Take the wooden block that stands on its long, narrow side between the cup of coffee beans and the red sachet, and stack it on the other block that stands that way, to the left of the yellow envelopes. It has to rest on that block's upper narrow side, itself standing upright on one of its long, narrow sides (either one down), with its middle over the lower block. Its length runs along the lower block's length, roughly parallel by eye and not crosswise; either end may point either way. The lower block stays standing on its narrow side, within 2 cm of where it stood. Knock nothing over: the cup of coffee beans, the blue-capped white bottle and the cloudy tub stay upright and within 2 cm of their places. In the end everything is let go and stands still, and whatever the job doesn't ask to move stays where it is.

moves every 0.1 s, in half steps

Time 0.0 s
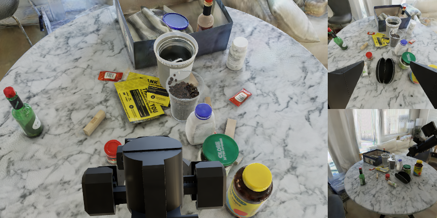C555 R497617305496565576600500505087

R509504506
R517506515497502499500
R522508519
R522508519
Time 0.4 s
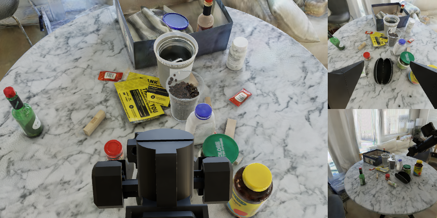C555 R500619307497566575600501504087

R521508517498502501500
R517506515
R517504515
R521508517497502499500
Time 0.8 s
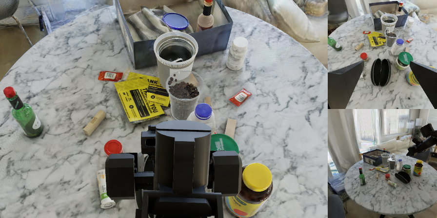C555 R504621311497567574600501503087

R522506519
R522508519497502499500
R522506519
R522504519499502498500
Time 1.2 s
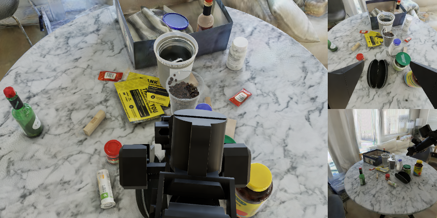C555 R508623314498569573600501501087

R522506519
R518506517497502499500
R517506515
R521506517
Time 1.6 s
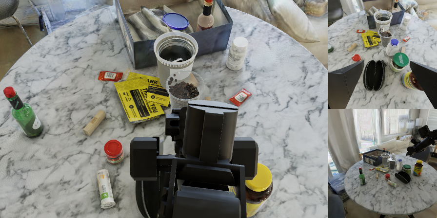C555 R512624318499570571600501500087

R522508519498502501500
R522506519
R522506519497502499500
R522506519
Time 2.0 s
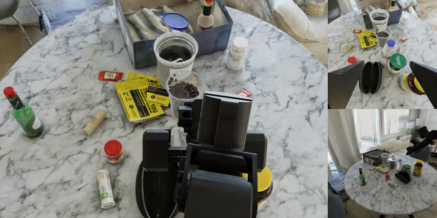C555 R516626322500571570600501499087

R524508518497502499500
R521508517
R521508517497502499500
R522508519
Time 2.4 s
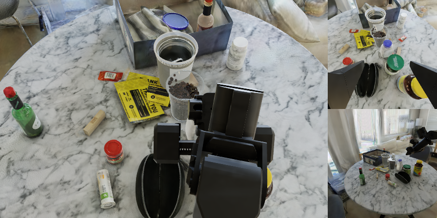C555 R520628325501573569600501498087

R522508519
R524506518498502501500
R520506520
R522506519497502499500
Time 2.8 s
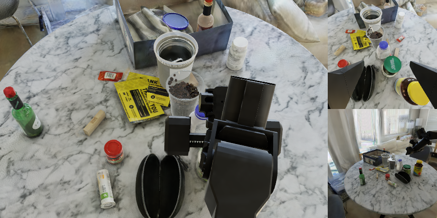C555 R525630329501574568600502497087

R521508517
R521506517497502499500
R522506519
R522508519497502499500
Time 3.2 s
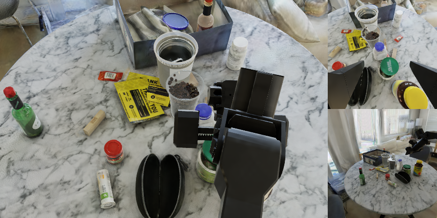C555 R529632333502575566600502495087

R522506519
R522508519497502499500
R523508516
R520506516498502501500
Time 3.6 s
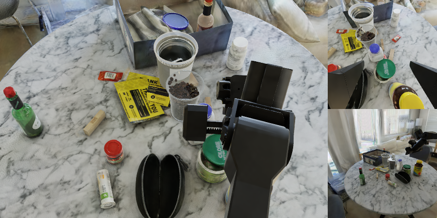C555 R533634336503576565600502494087

R517504515
R516504513497502499500
R515502512
R514502510
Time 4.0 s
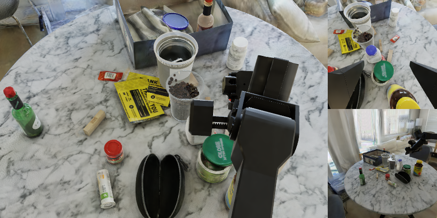C555 R536635339503577563600502493087

R511504509
R511504509
R511502509500502500500
R510500508
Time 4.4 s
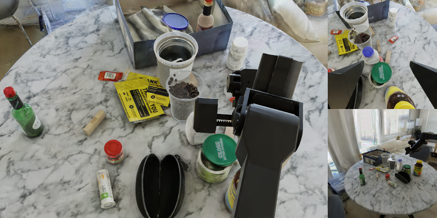C555 R538636341503577563600502493087

R509500506
R509500506
R509500506497500499500
R506502506
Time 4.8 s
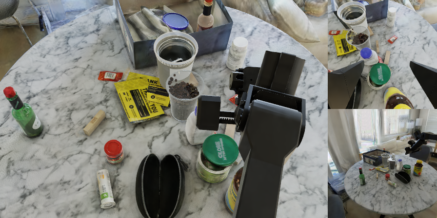C555 R540637342503578562600502492087

R508500504
R509500503
R508502504
R507502507500502500500
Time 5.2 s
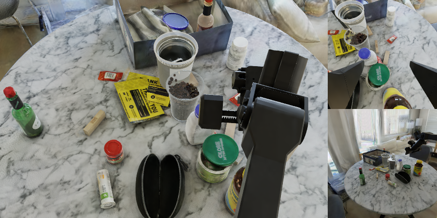C555 R541638343503578562600502492087

R507500507
R509500506
R508502504
R504500502
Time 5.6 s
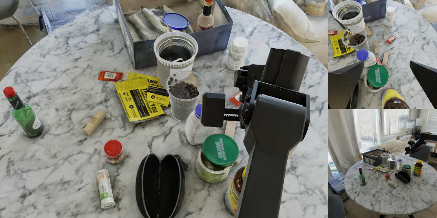C555 R542638344504579562600502492087

hold
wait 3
R508504509503500501500
R512508518506500498500
R515512523509500499500
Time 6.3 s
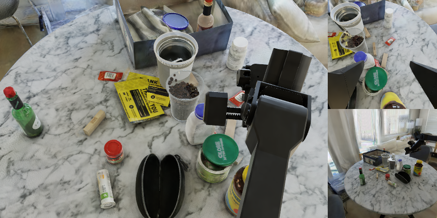C555 R544639346504577564600502491087

R514516524506500498500
R514514524506500498500
R513512523507500500500
R514512522507500500500
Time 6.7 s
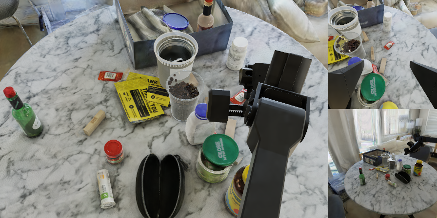C555 R546642351505574567600501491087

R513514523507498500500
R514516524506498498500
R515514523509500499500
R515514523509500499500
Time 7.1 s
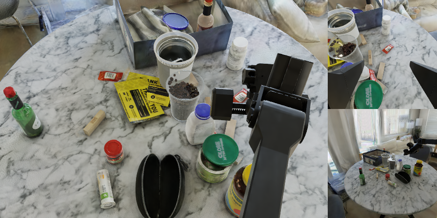C555 R549645355505570571600501492087

R514512524507500500500
R514514524506500498500
R510512519506500498500
R512512518507500500500
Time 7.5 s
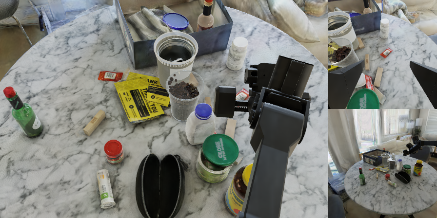C555 R551647360505567574600501492087

R514512522507498500500
R515516523507498500500
R514512524506500498500
R512512526509500499500
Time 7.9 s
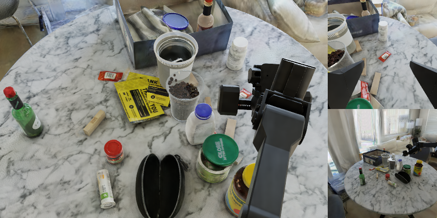C555 R554650364505563578600501493087

R512514526507500500500
R513514523507498500500
R512510518506500498500
R510512519506500498500
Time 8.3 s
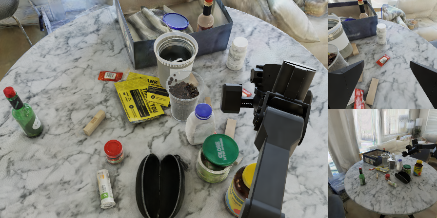C555 R557653368505559580600501493087

R510516522506500498500
R508518523507498500500
R511518524507498500500
R508516523507498500500
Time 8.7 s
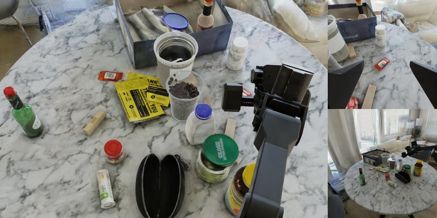C555 R558657373505555583600501494087

R509516525507500500500
R510516522507500500500
R504520521506498498500
R500522519
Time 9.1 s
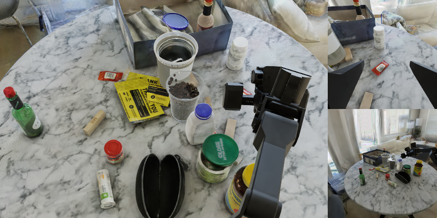C555 R560660377505552585600501494087

R499524517504498499500
R497524517506498501500
R498524518
R498524518504498499500
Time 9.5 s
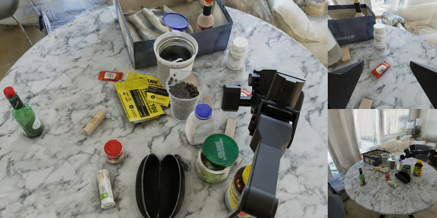C555 R559665381504549587600501495087

R501518512
R498518511504498499500
R497522514
R498528516
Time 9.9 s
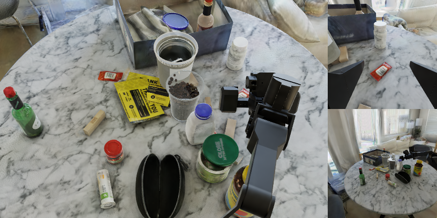C555 R559670383503547588600501496087

R496528515503498501500
R496526515
R498518511504500499500
R495518511503498501500
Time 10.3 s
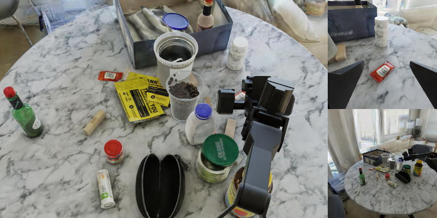C555 R558674386502545589600501497087

R491524511
R491528511500496500500
R494518506
R484510505499496498500
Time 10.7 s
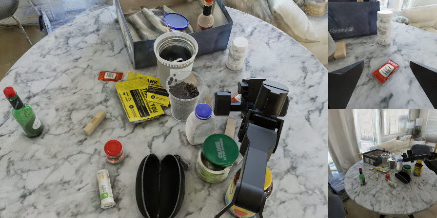C555 R556678387501545589600501499087

R477504508499494498500
R476504507500492500500
R473502506500490500500
R472506504500490500500
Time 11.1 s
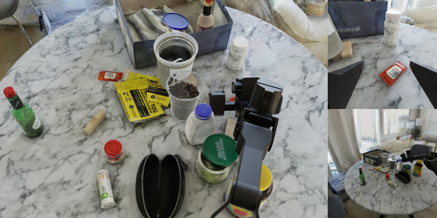C555 R552679388496545589600501504087

R476504504500492500500
R476506504500492500500
R476502504500492500500
R484504501
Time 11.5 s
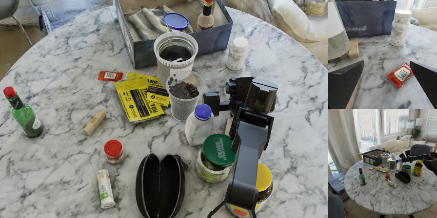C555 R547679389491545589600501509087

R482504502497494499500
R481504503499492498500
R485500503
R492504496500494500500
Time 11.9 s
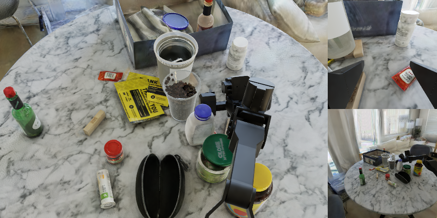C555 R545679389488545588599501513087

R495504489498492501500
R497504485
R502502484497498499500
R501502490
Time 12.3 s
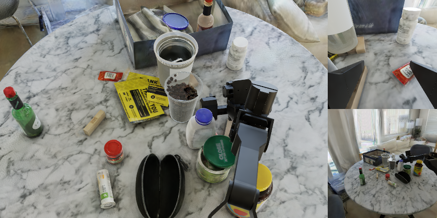C555 R544680387486547587599501516087

R499502496
R500500500
R501502504
R497500509
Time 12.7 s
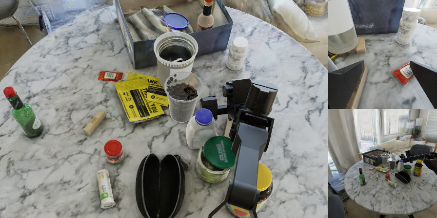C555 R544680387486547587599501516087

R496500505
R494502502
R493504500
R490500499
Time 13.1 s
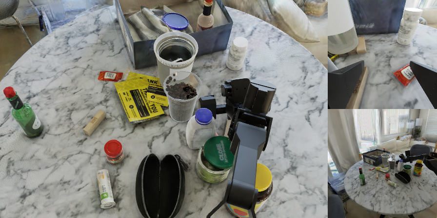C555 R543680387486547587599501516087

R490500499502498499500
R490500499
R490500499
R488500501
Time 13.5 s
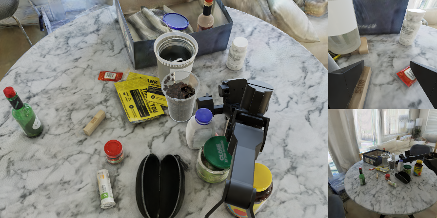C555 R542680387485546587599500517087

R490502499
R490502499501498502500
R492502498
R494498499
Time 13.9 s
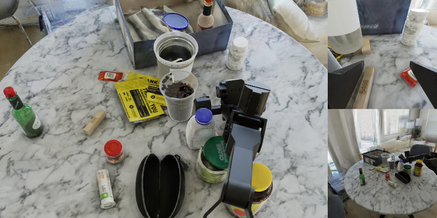C555 R540680387484546587599501517087

R496502498
hold
hold
hold
R500506500497498499500
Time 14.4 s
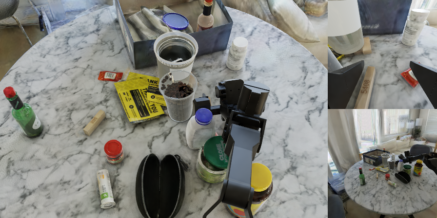C555 R540680387484546587598501517087

R500508500
R499506498496498498500
R499512498
R499508498497500499500
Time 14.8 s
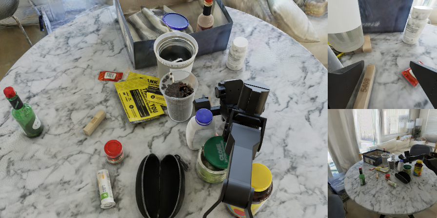C555 R540681387483548586598501518087

R497508499496500501500
R499508498494498499500
R499512498494498499500
R499512498494498499500
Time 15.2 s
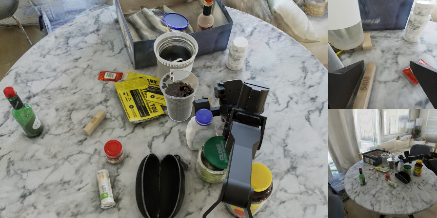C555 R540682386483551585598501519087

R499508498
R500504500499500498495
R500504500500500500495
R502504499500500500490
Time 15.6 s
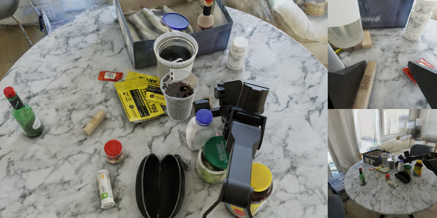C555 R540683386483552584598501519078

R499504498500500500490
R500502500500500500490
R500500500500500500490
R500500500500500500495
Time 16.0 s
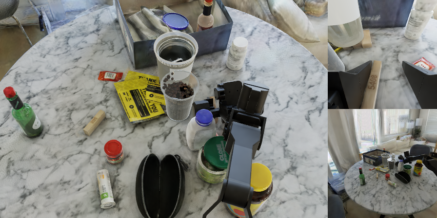C555 R540684386483552584598501519059

R500502500500500500490
R500498500500500500490
R500500500500500500490
R501498502500500500490
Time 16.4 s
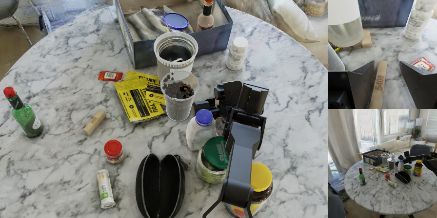C555 R540684386483552584598501519039

R500502500500500500490
R500502500500500500490
R500500500500500500490
R497502499500500500490
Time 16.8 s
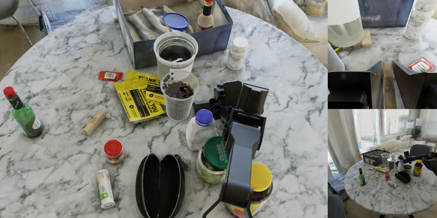C555 R539684386483552584598501519020

R500500500500500500492
R500500500500500500495
R503498501500500500493
R502502499500500500495
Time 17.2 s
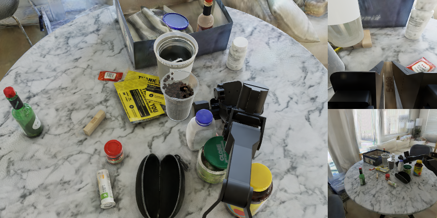C555 R539684386483552584598501519012

R500500500500500500494
R500500500500500500494
R497502499500500500495
R500502500500500500495
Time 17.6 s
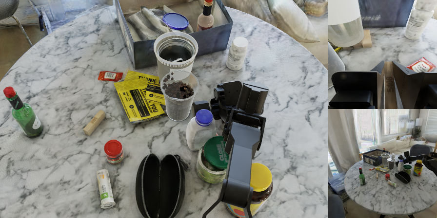C555 R539684386483552584598501519011

R500500500500500500505
hold
hold
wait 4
R500490500
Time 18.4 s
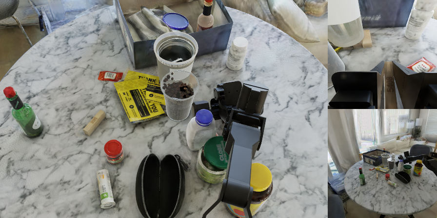C555 R539684386483552584598501519011

R501480502
R504472502
R508466502
R507474500500502500500
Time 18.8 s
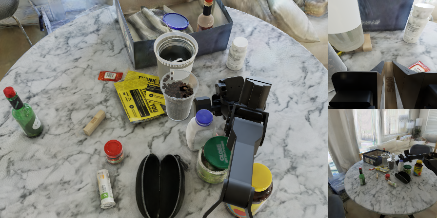C555 R540679386483552584598501519011

R512480499500506500500
R521482498500508500500
R527480497500510500500
R516482499502506499500
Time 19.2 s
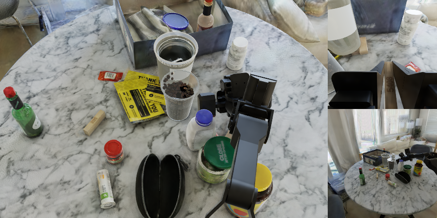C555 R544676386487552584599501515011

R518488498501508502500
R524486496501510502500
R529484497502512499500
R529486497502512499500
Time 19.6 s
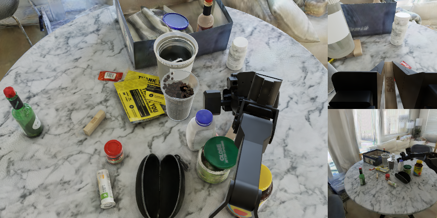C555 R548674385493552585600501508011

R524486496502510499500
R517480496503508501500
R514474496503508501500
R514472496503508501500
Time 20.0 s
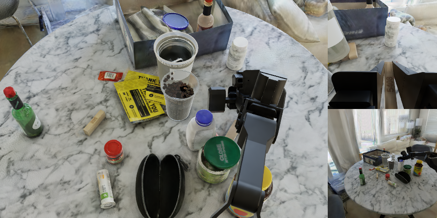C555 R551670385498551586600501502011

R515470497503508501500
R514472496503508501500
R514472496503510501500
R509480496503506501500
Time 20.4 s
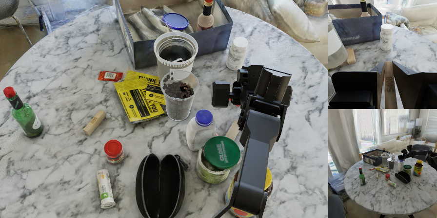C555 R554665384503549587600501496011

R505478497
R504474495502502499500
R503466493
R501466494504504499500
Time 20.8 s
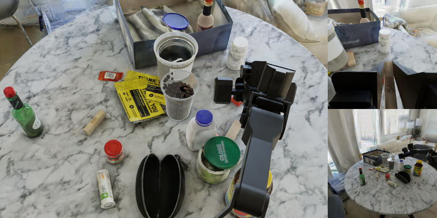C555 R555660383504549587600501495011

R503470493
R503470493
R500470493503502501500
R503472493
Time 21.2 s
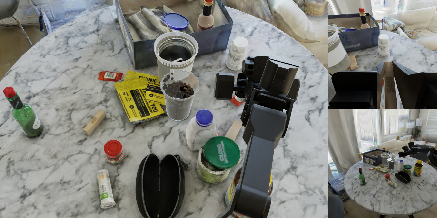C555 R555655382505547588600501494011

R497474492
R492474491
R489472491
R486474490
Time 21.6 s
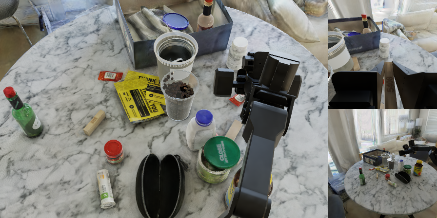C555 R553650380506547588600501493011

R486472490
R487470492
R493482493
R484492494
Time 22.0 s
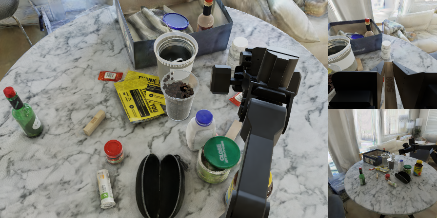C555 R551645379506547588600501493011

R477494494
R470492494
R471490493500498500500
R476492492
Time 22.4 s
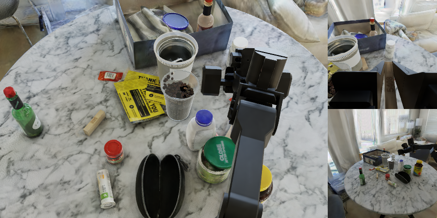C555 R545645377505547588600501494011

R473494492
R473494492
R478496495498500501500
R478500495
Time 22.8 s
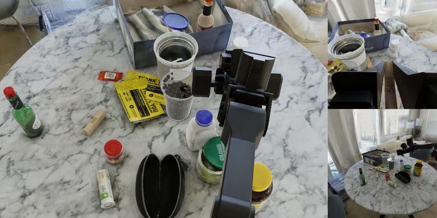C555 R540644376504548588600501494011

R477500494
R471498493
R471498493
R471498493
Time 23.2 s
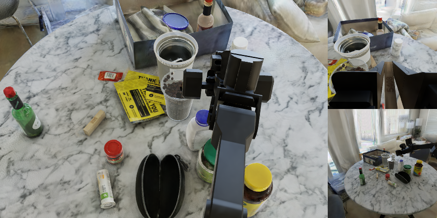C555 R534644375505548587600501494011

R472498494497502499500
R472496494
R474498493
R474498493
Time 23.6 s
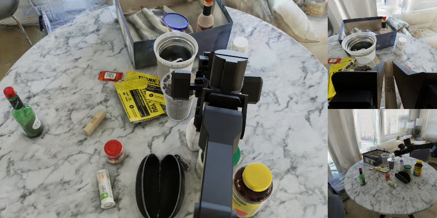C555 R529644373505550587600501493011

R474498493
R473500492
R471500493
R471500493
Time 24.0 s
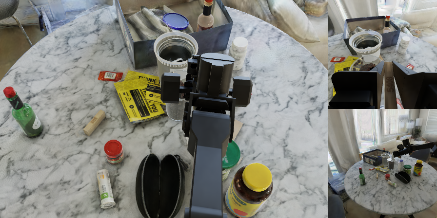C555 R523644372505550587600501493011

R472498494498500501500
R471500493
R472498494
R474500493
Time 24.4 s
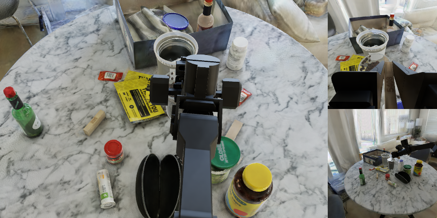C555 R517645370505550586600501494011

R471500493
R472498494
R472498494
R471500493
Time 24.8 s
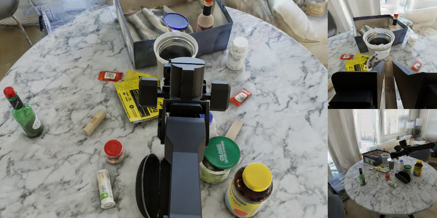C555 R512645369505550586600501494011

R471500493498500501500
R474498493
R474498493
R474500493
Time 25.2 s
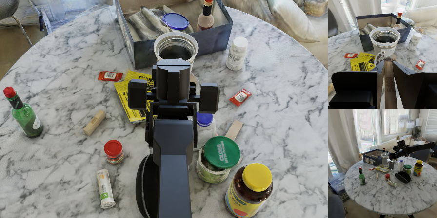C555 R506645367505551586600501494011

R471500493
R473502492
R473500492
R471500493
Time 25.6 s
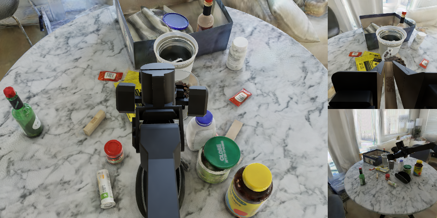C555 R500646366505551586600501494011

R471502493
R470502494498500501500
R477500494
R477504491
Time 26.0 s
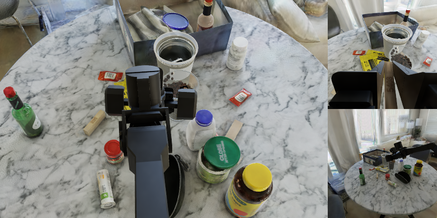C555 R495646364505552585600501494011

R477508491
R476512489
R476510489
R476510489
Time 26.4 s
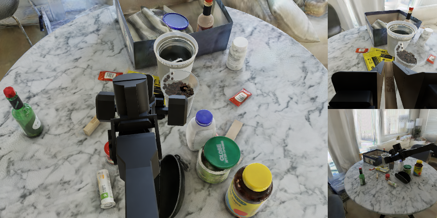C555 R490649362505552585600501494011

R475510490
R476512489
R483510492
R486512490
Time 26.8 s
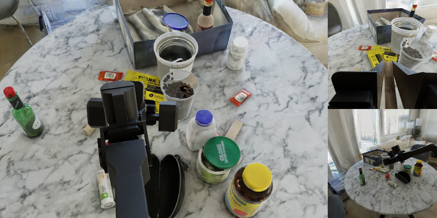C555 R486651360505552585600500494011

R483514489
R482518488
R480516487501500502500
R481516489
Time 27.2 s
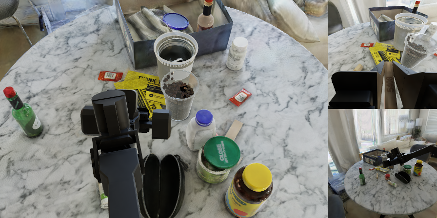C555 R482655357505552585600501494011

R483516489
R486516490
R486512490
R488508493
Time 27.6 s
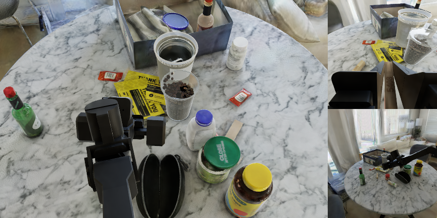C555 R479658355505552585600501494011

R491510494
R491508494
R491508494
R491506494
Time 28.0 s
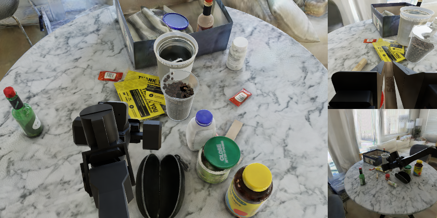C555 R477660354505552585600501494011

R493510493
R492506496
R495506496
R493504497
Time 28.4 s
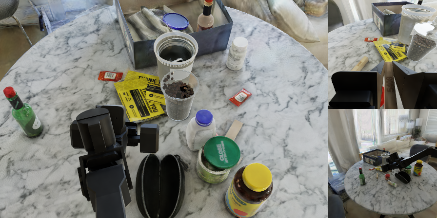C555 R476661353505552585600501494011

R495504496
R493504497
R493506497
R495506496
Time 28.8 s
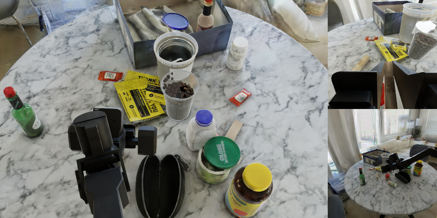C555 R475663352505552585600501494011

R497506495
R496506498
R493504497
R495506496
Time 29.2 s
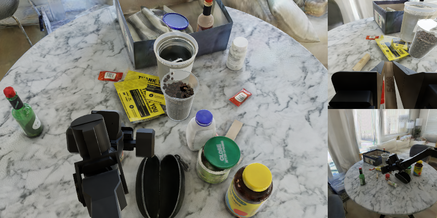C555 R473664351505552585600501494011

R498502497
hold
hold
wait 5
R493500512
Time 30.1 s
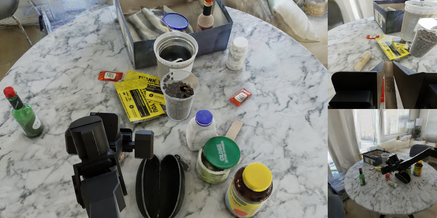C555 R473664351505552586600501494011

R485502522498500501500
R483504525
R482504524500502500500
R485508524
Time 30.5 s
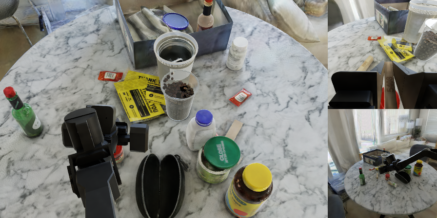C555 R470665356506552585600501493011

R490504518
R492504517500502500500
R487504520
R483504525500504500500
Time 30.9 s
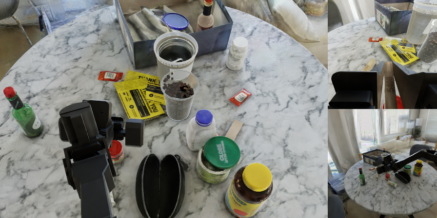C555 R467666360507552585600501492011

R482506524
R485506524
R485506524500502500500
R488502522
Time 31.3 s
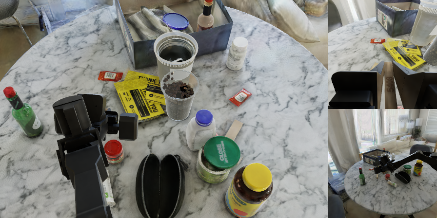C555 R464667365508552585600501490011

R487506520
R484506523498502501500
R483506525
R485506524
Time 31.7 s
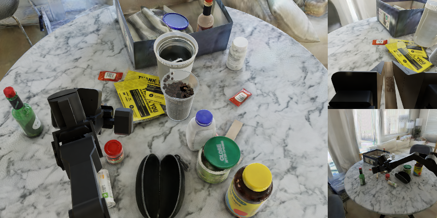C555 R461668369509552585599501489011

R485508524500502500500
R484508523
R486514519
R487520516
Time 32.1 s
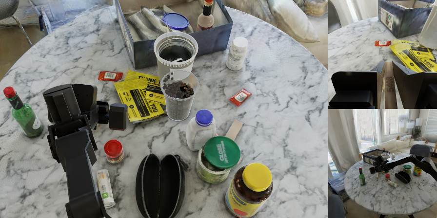C555 R458671374509552585599501488011

R486524514
R492516510
R494518506
R492524506
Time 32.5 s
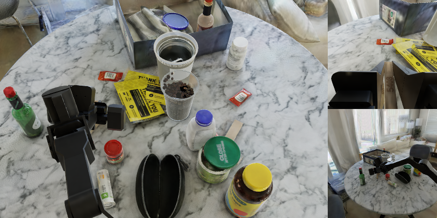C555 R456675375509552585599501488011

R493518504
R497514502
R498514501
R501508502500502500519
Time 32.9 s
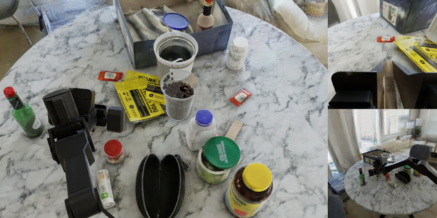C555 R456677376510552585599501488015

R503504501500502500519
R500502500500500500511
hold
hold
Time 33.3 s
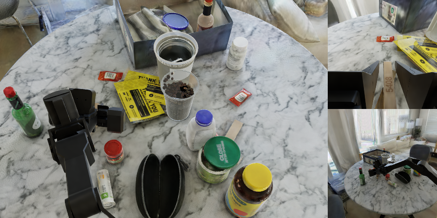C555 R456678376510552585599501487029

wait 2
R498500489493500500506
R497502478484500501506
R496498476482500502500
R499496484488500503500
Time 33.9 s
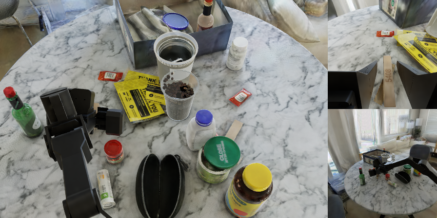C555 R455678372510560579599501487036

R499498484489500502500
R499500484487500502500
R496500483487500502500
R498498487489500502500
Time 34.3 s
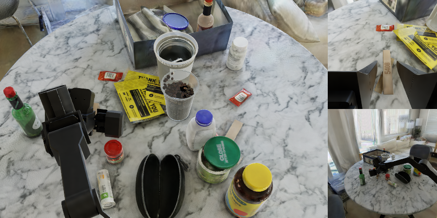C555 R455678369509567574599501487036

R499500488491500501500
R498498489492500503500
R498498489494500502500
R496498493
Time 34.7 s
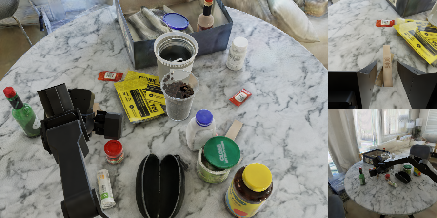C555 R455678367508571570599501487036

R498500494496500501500
R500500493493500500500
R499502491491500501500
R496502491494500502500
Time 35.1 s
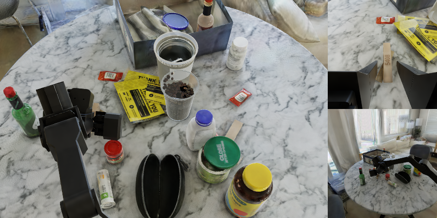C555 R454678365508574567599501487036

R499504491494500502500
R499502491493500500500
R499500491493500500500
R498502489494498502500
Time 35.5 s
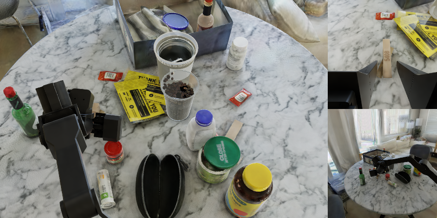C555 R454679363508577563599501487036

R499502491494500502500
R499500496
hold
hold
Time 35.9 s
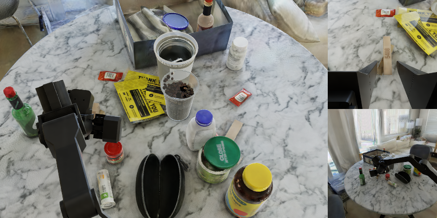C555 R454679362507578562599502487036

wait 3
R500500500500500500495
R500500500500500500495
R502500499500500500492
R502504499500500500492
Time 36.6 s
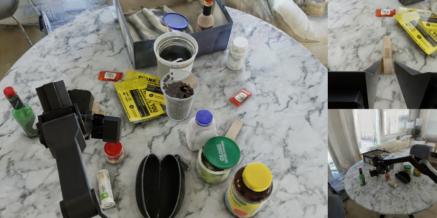C555 R454679362507578562599501487023

R500500500500500500492
R499500498500500500492
R500496500500500500495
R500500500500500500494
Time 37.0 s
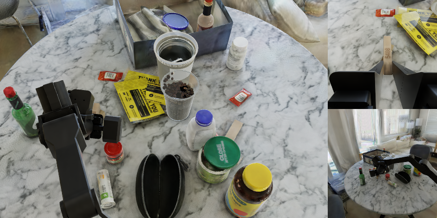C555 R454679362507578562599501487014

R500500500500500500495
R500502500500500500495
R500502500500500500495
R500500500500500500495
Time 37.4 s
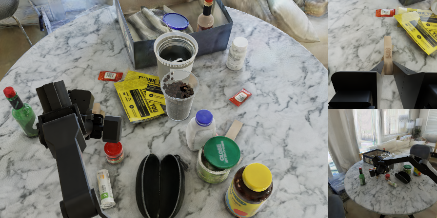C555 R454679362507578562599502487012

R500500500500500500495
R497496499499504503506
R500494500499508503500
R497492499502520506500
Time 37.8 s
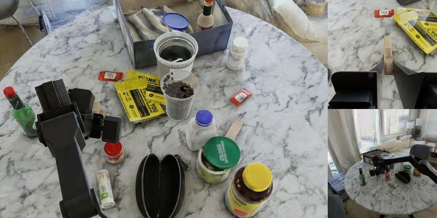C555 R454678362509579561598503482012

R494494499502528511500
R494500499502532513500
R494500499503530512500
R497504499503522508500
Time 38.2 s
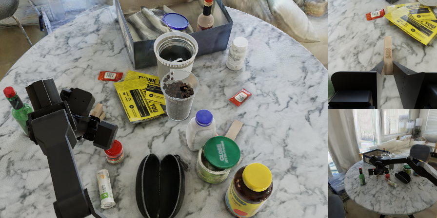C555 R453678362516578560592510463012

R497504499502516506500
R500504500502508503500
hold
hold
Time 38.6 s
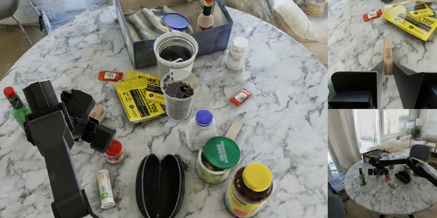C555 R453679362517578560590512458012

hold
R498500501500498500514
R499500498500498500506
hold
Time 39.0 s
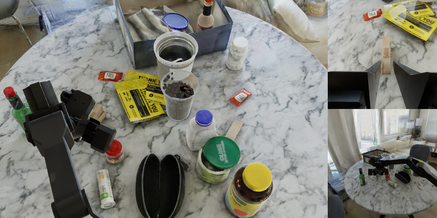C555 R453679362517578560590512459019

R500502500498500501495
hold
hold
hold
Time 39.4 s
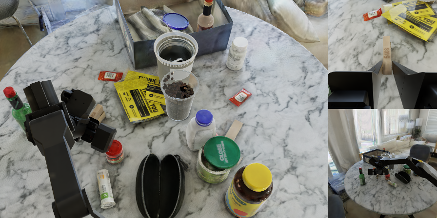C555 R453679362517578560590512459017

hold
R500498500500500500505
R500498500500500500505
hold
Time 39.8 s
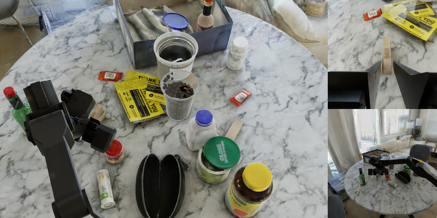C555 R453679362517578560590512459023

hold
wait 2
R498500501500500500511
R500500500499500498511
R502502499499500498505
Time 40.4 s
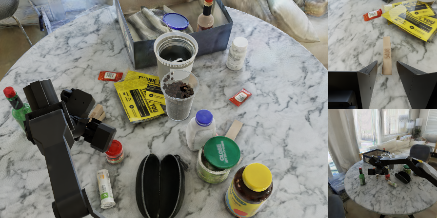C555 R453679362517578560590512459035

hold
hold
hold
hold
R498488494
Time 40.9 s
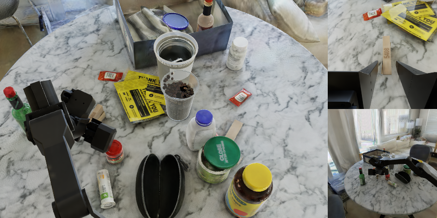C555 R453679362517579559590512459034

R498478489
R498472487
R497484492
R499486491500500500508
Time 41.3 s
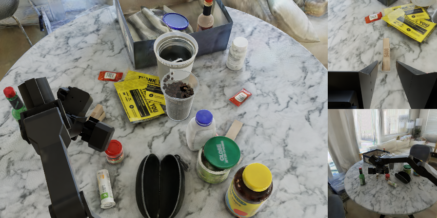C555 R452674360517578560590512459036

R499480488500498500508
R498474487
R498472487501498497500
R498476487
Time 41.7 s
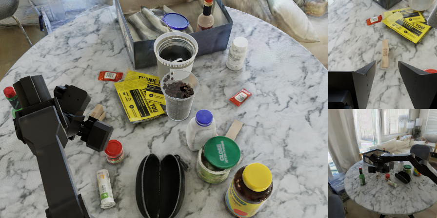C555 R452669358517578560591511460041

R498478487499496498505
R501476487499494498505
R503474486
R500476486499496498500
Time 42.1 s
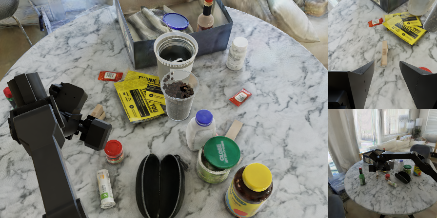C555 R452664355516578560592510462047

R499474484499494498500
R500476486499494498500
R500476486499494498500
R499478484498494497500
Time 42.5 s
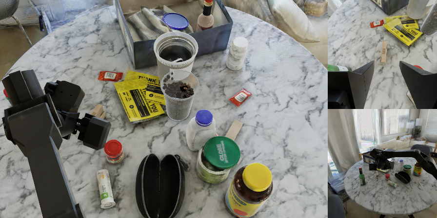C555 R452659352515578560594509466047

R499474484
R499474484501496497500
R498476487501496497500
R500488493
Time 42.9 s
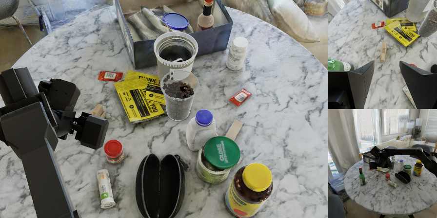C555 R452654350514578561595507469047

hold
hold
hold
hold
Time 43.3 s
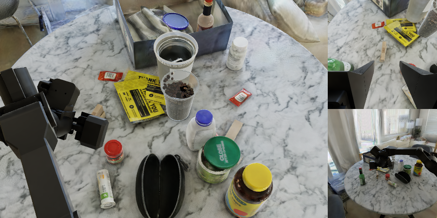C555 R452654349514578561595507469047

hold
hold
hold
hold
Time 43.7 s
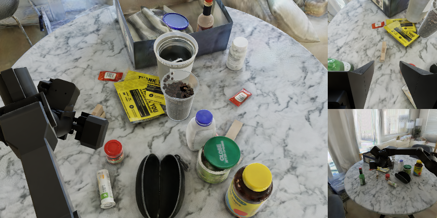C555 R452654349514578561595507469047

hold
hold
hold
hold
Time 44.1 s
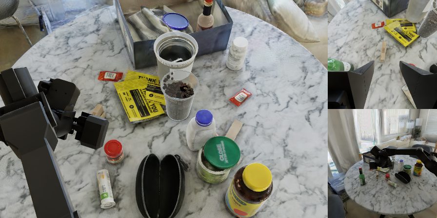C555 R452654349514578561595507469047

done
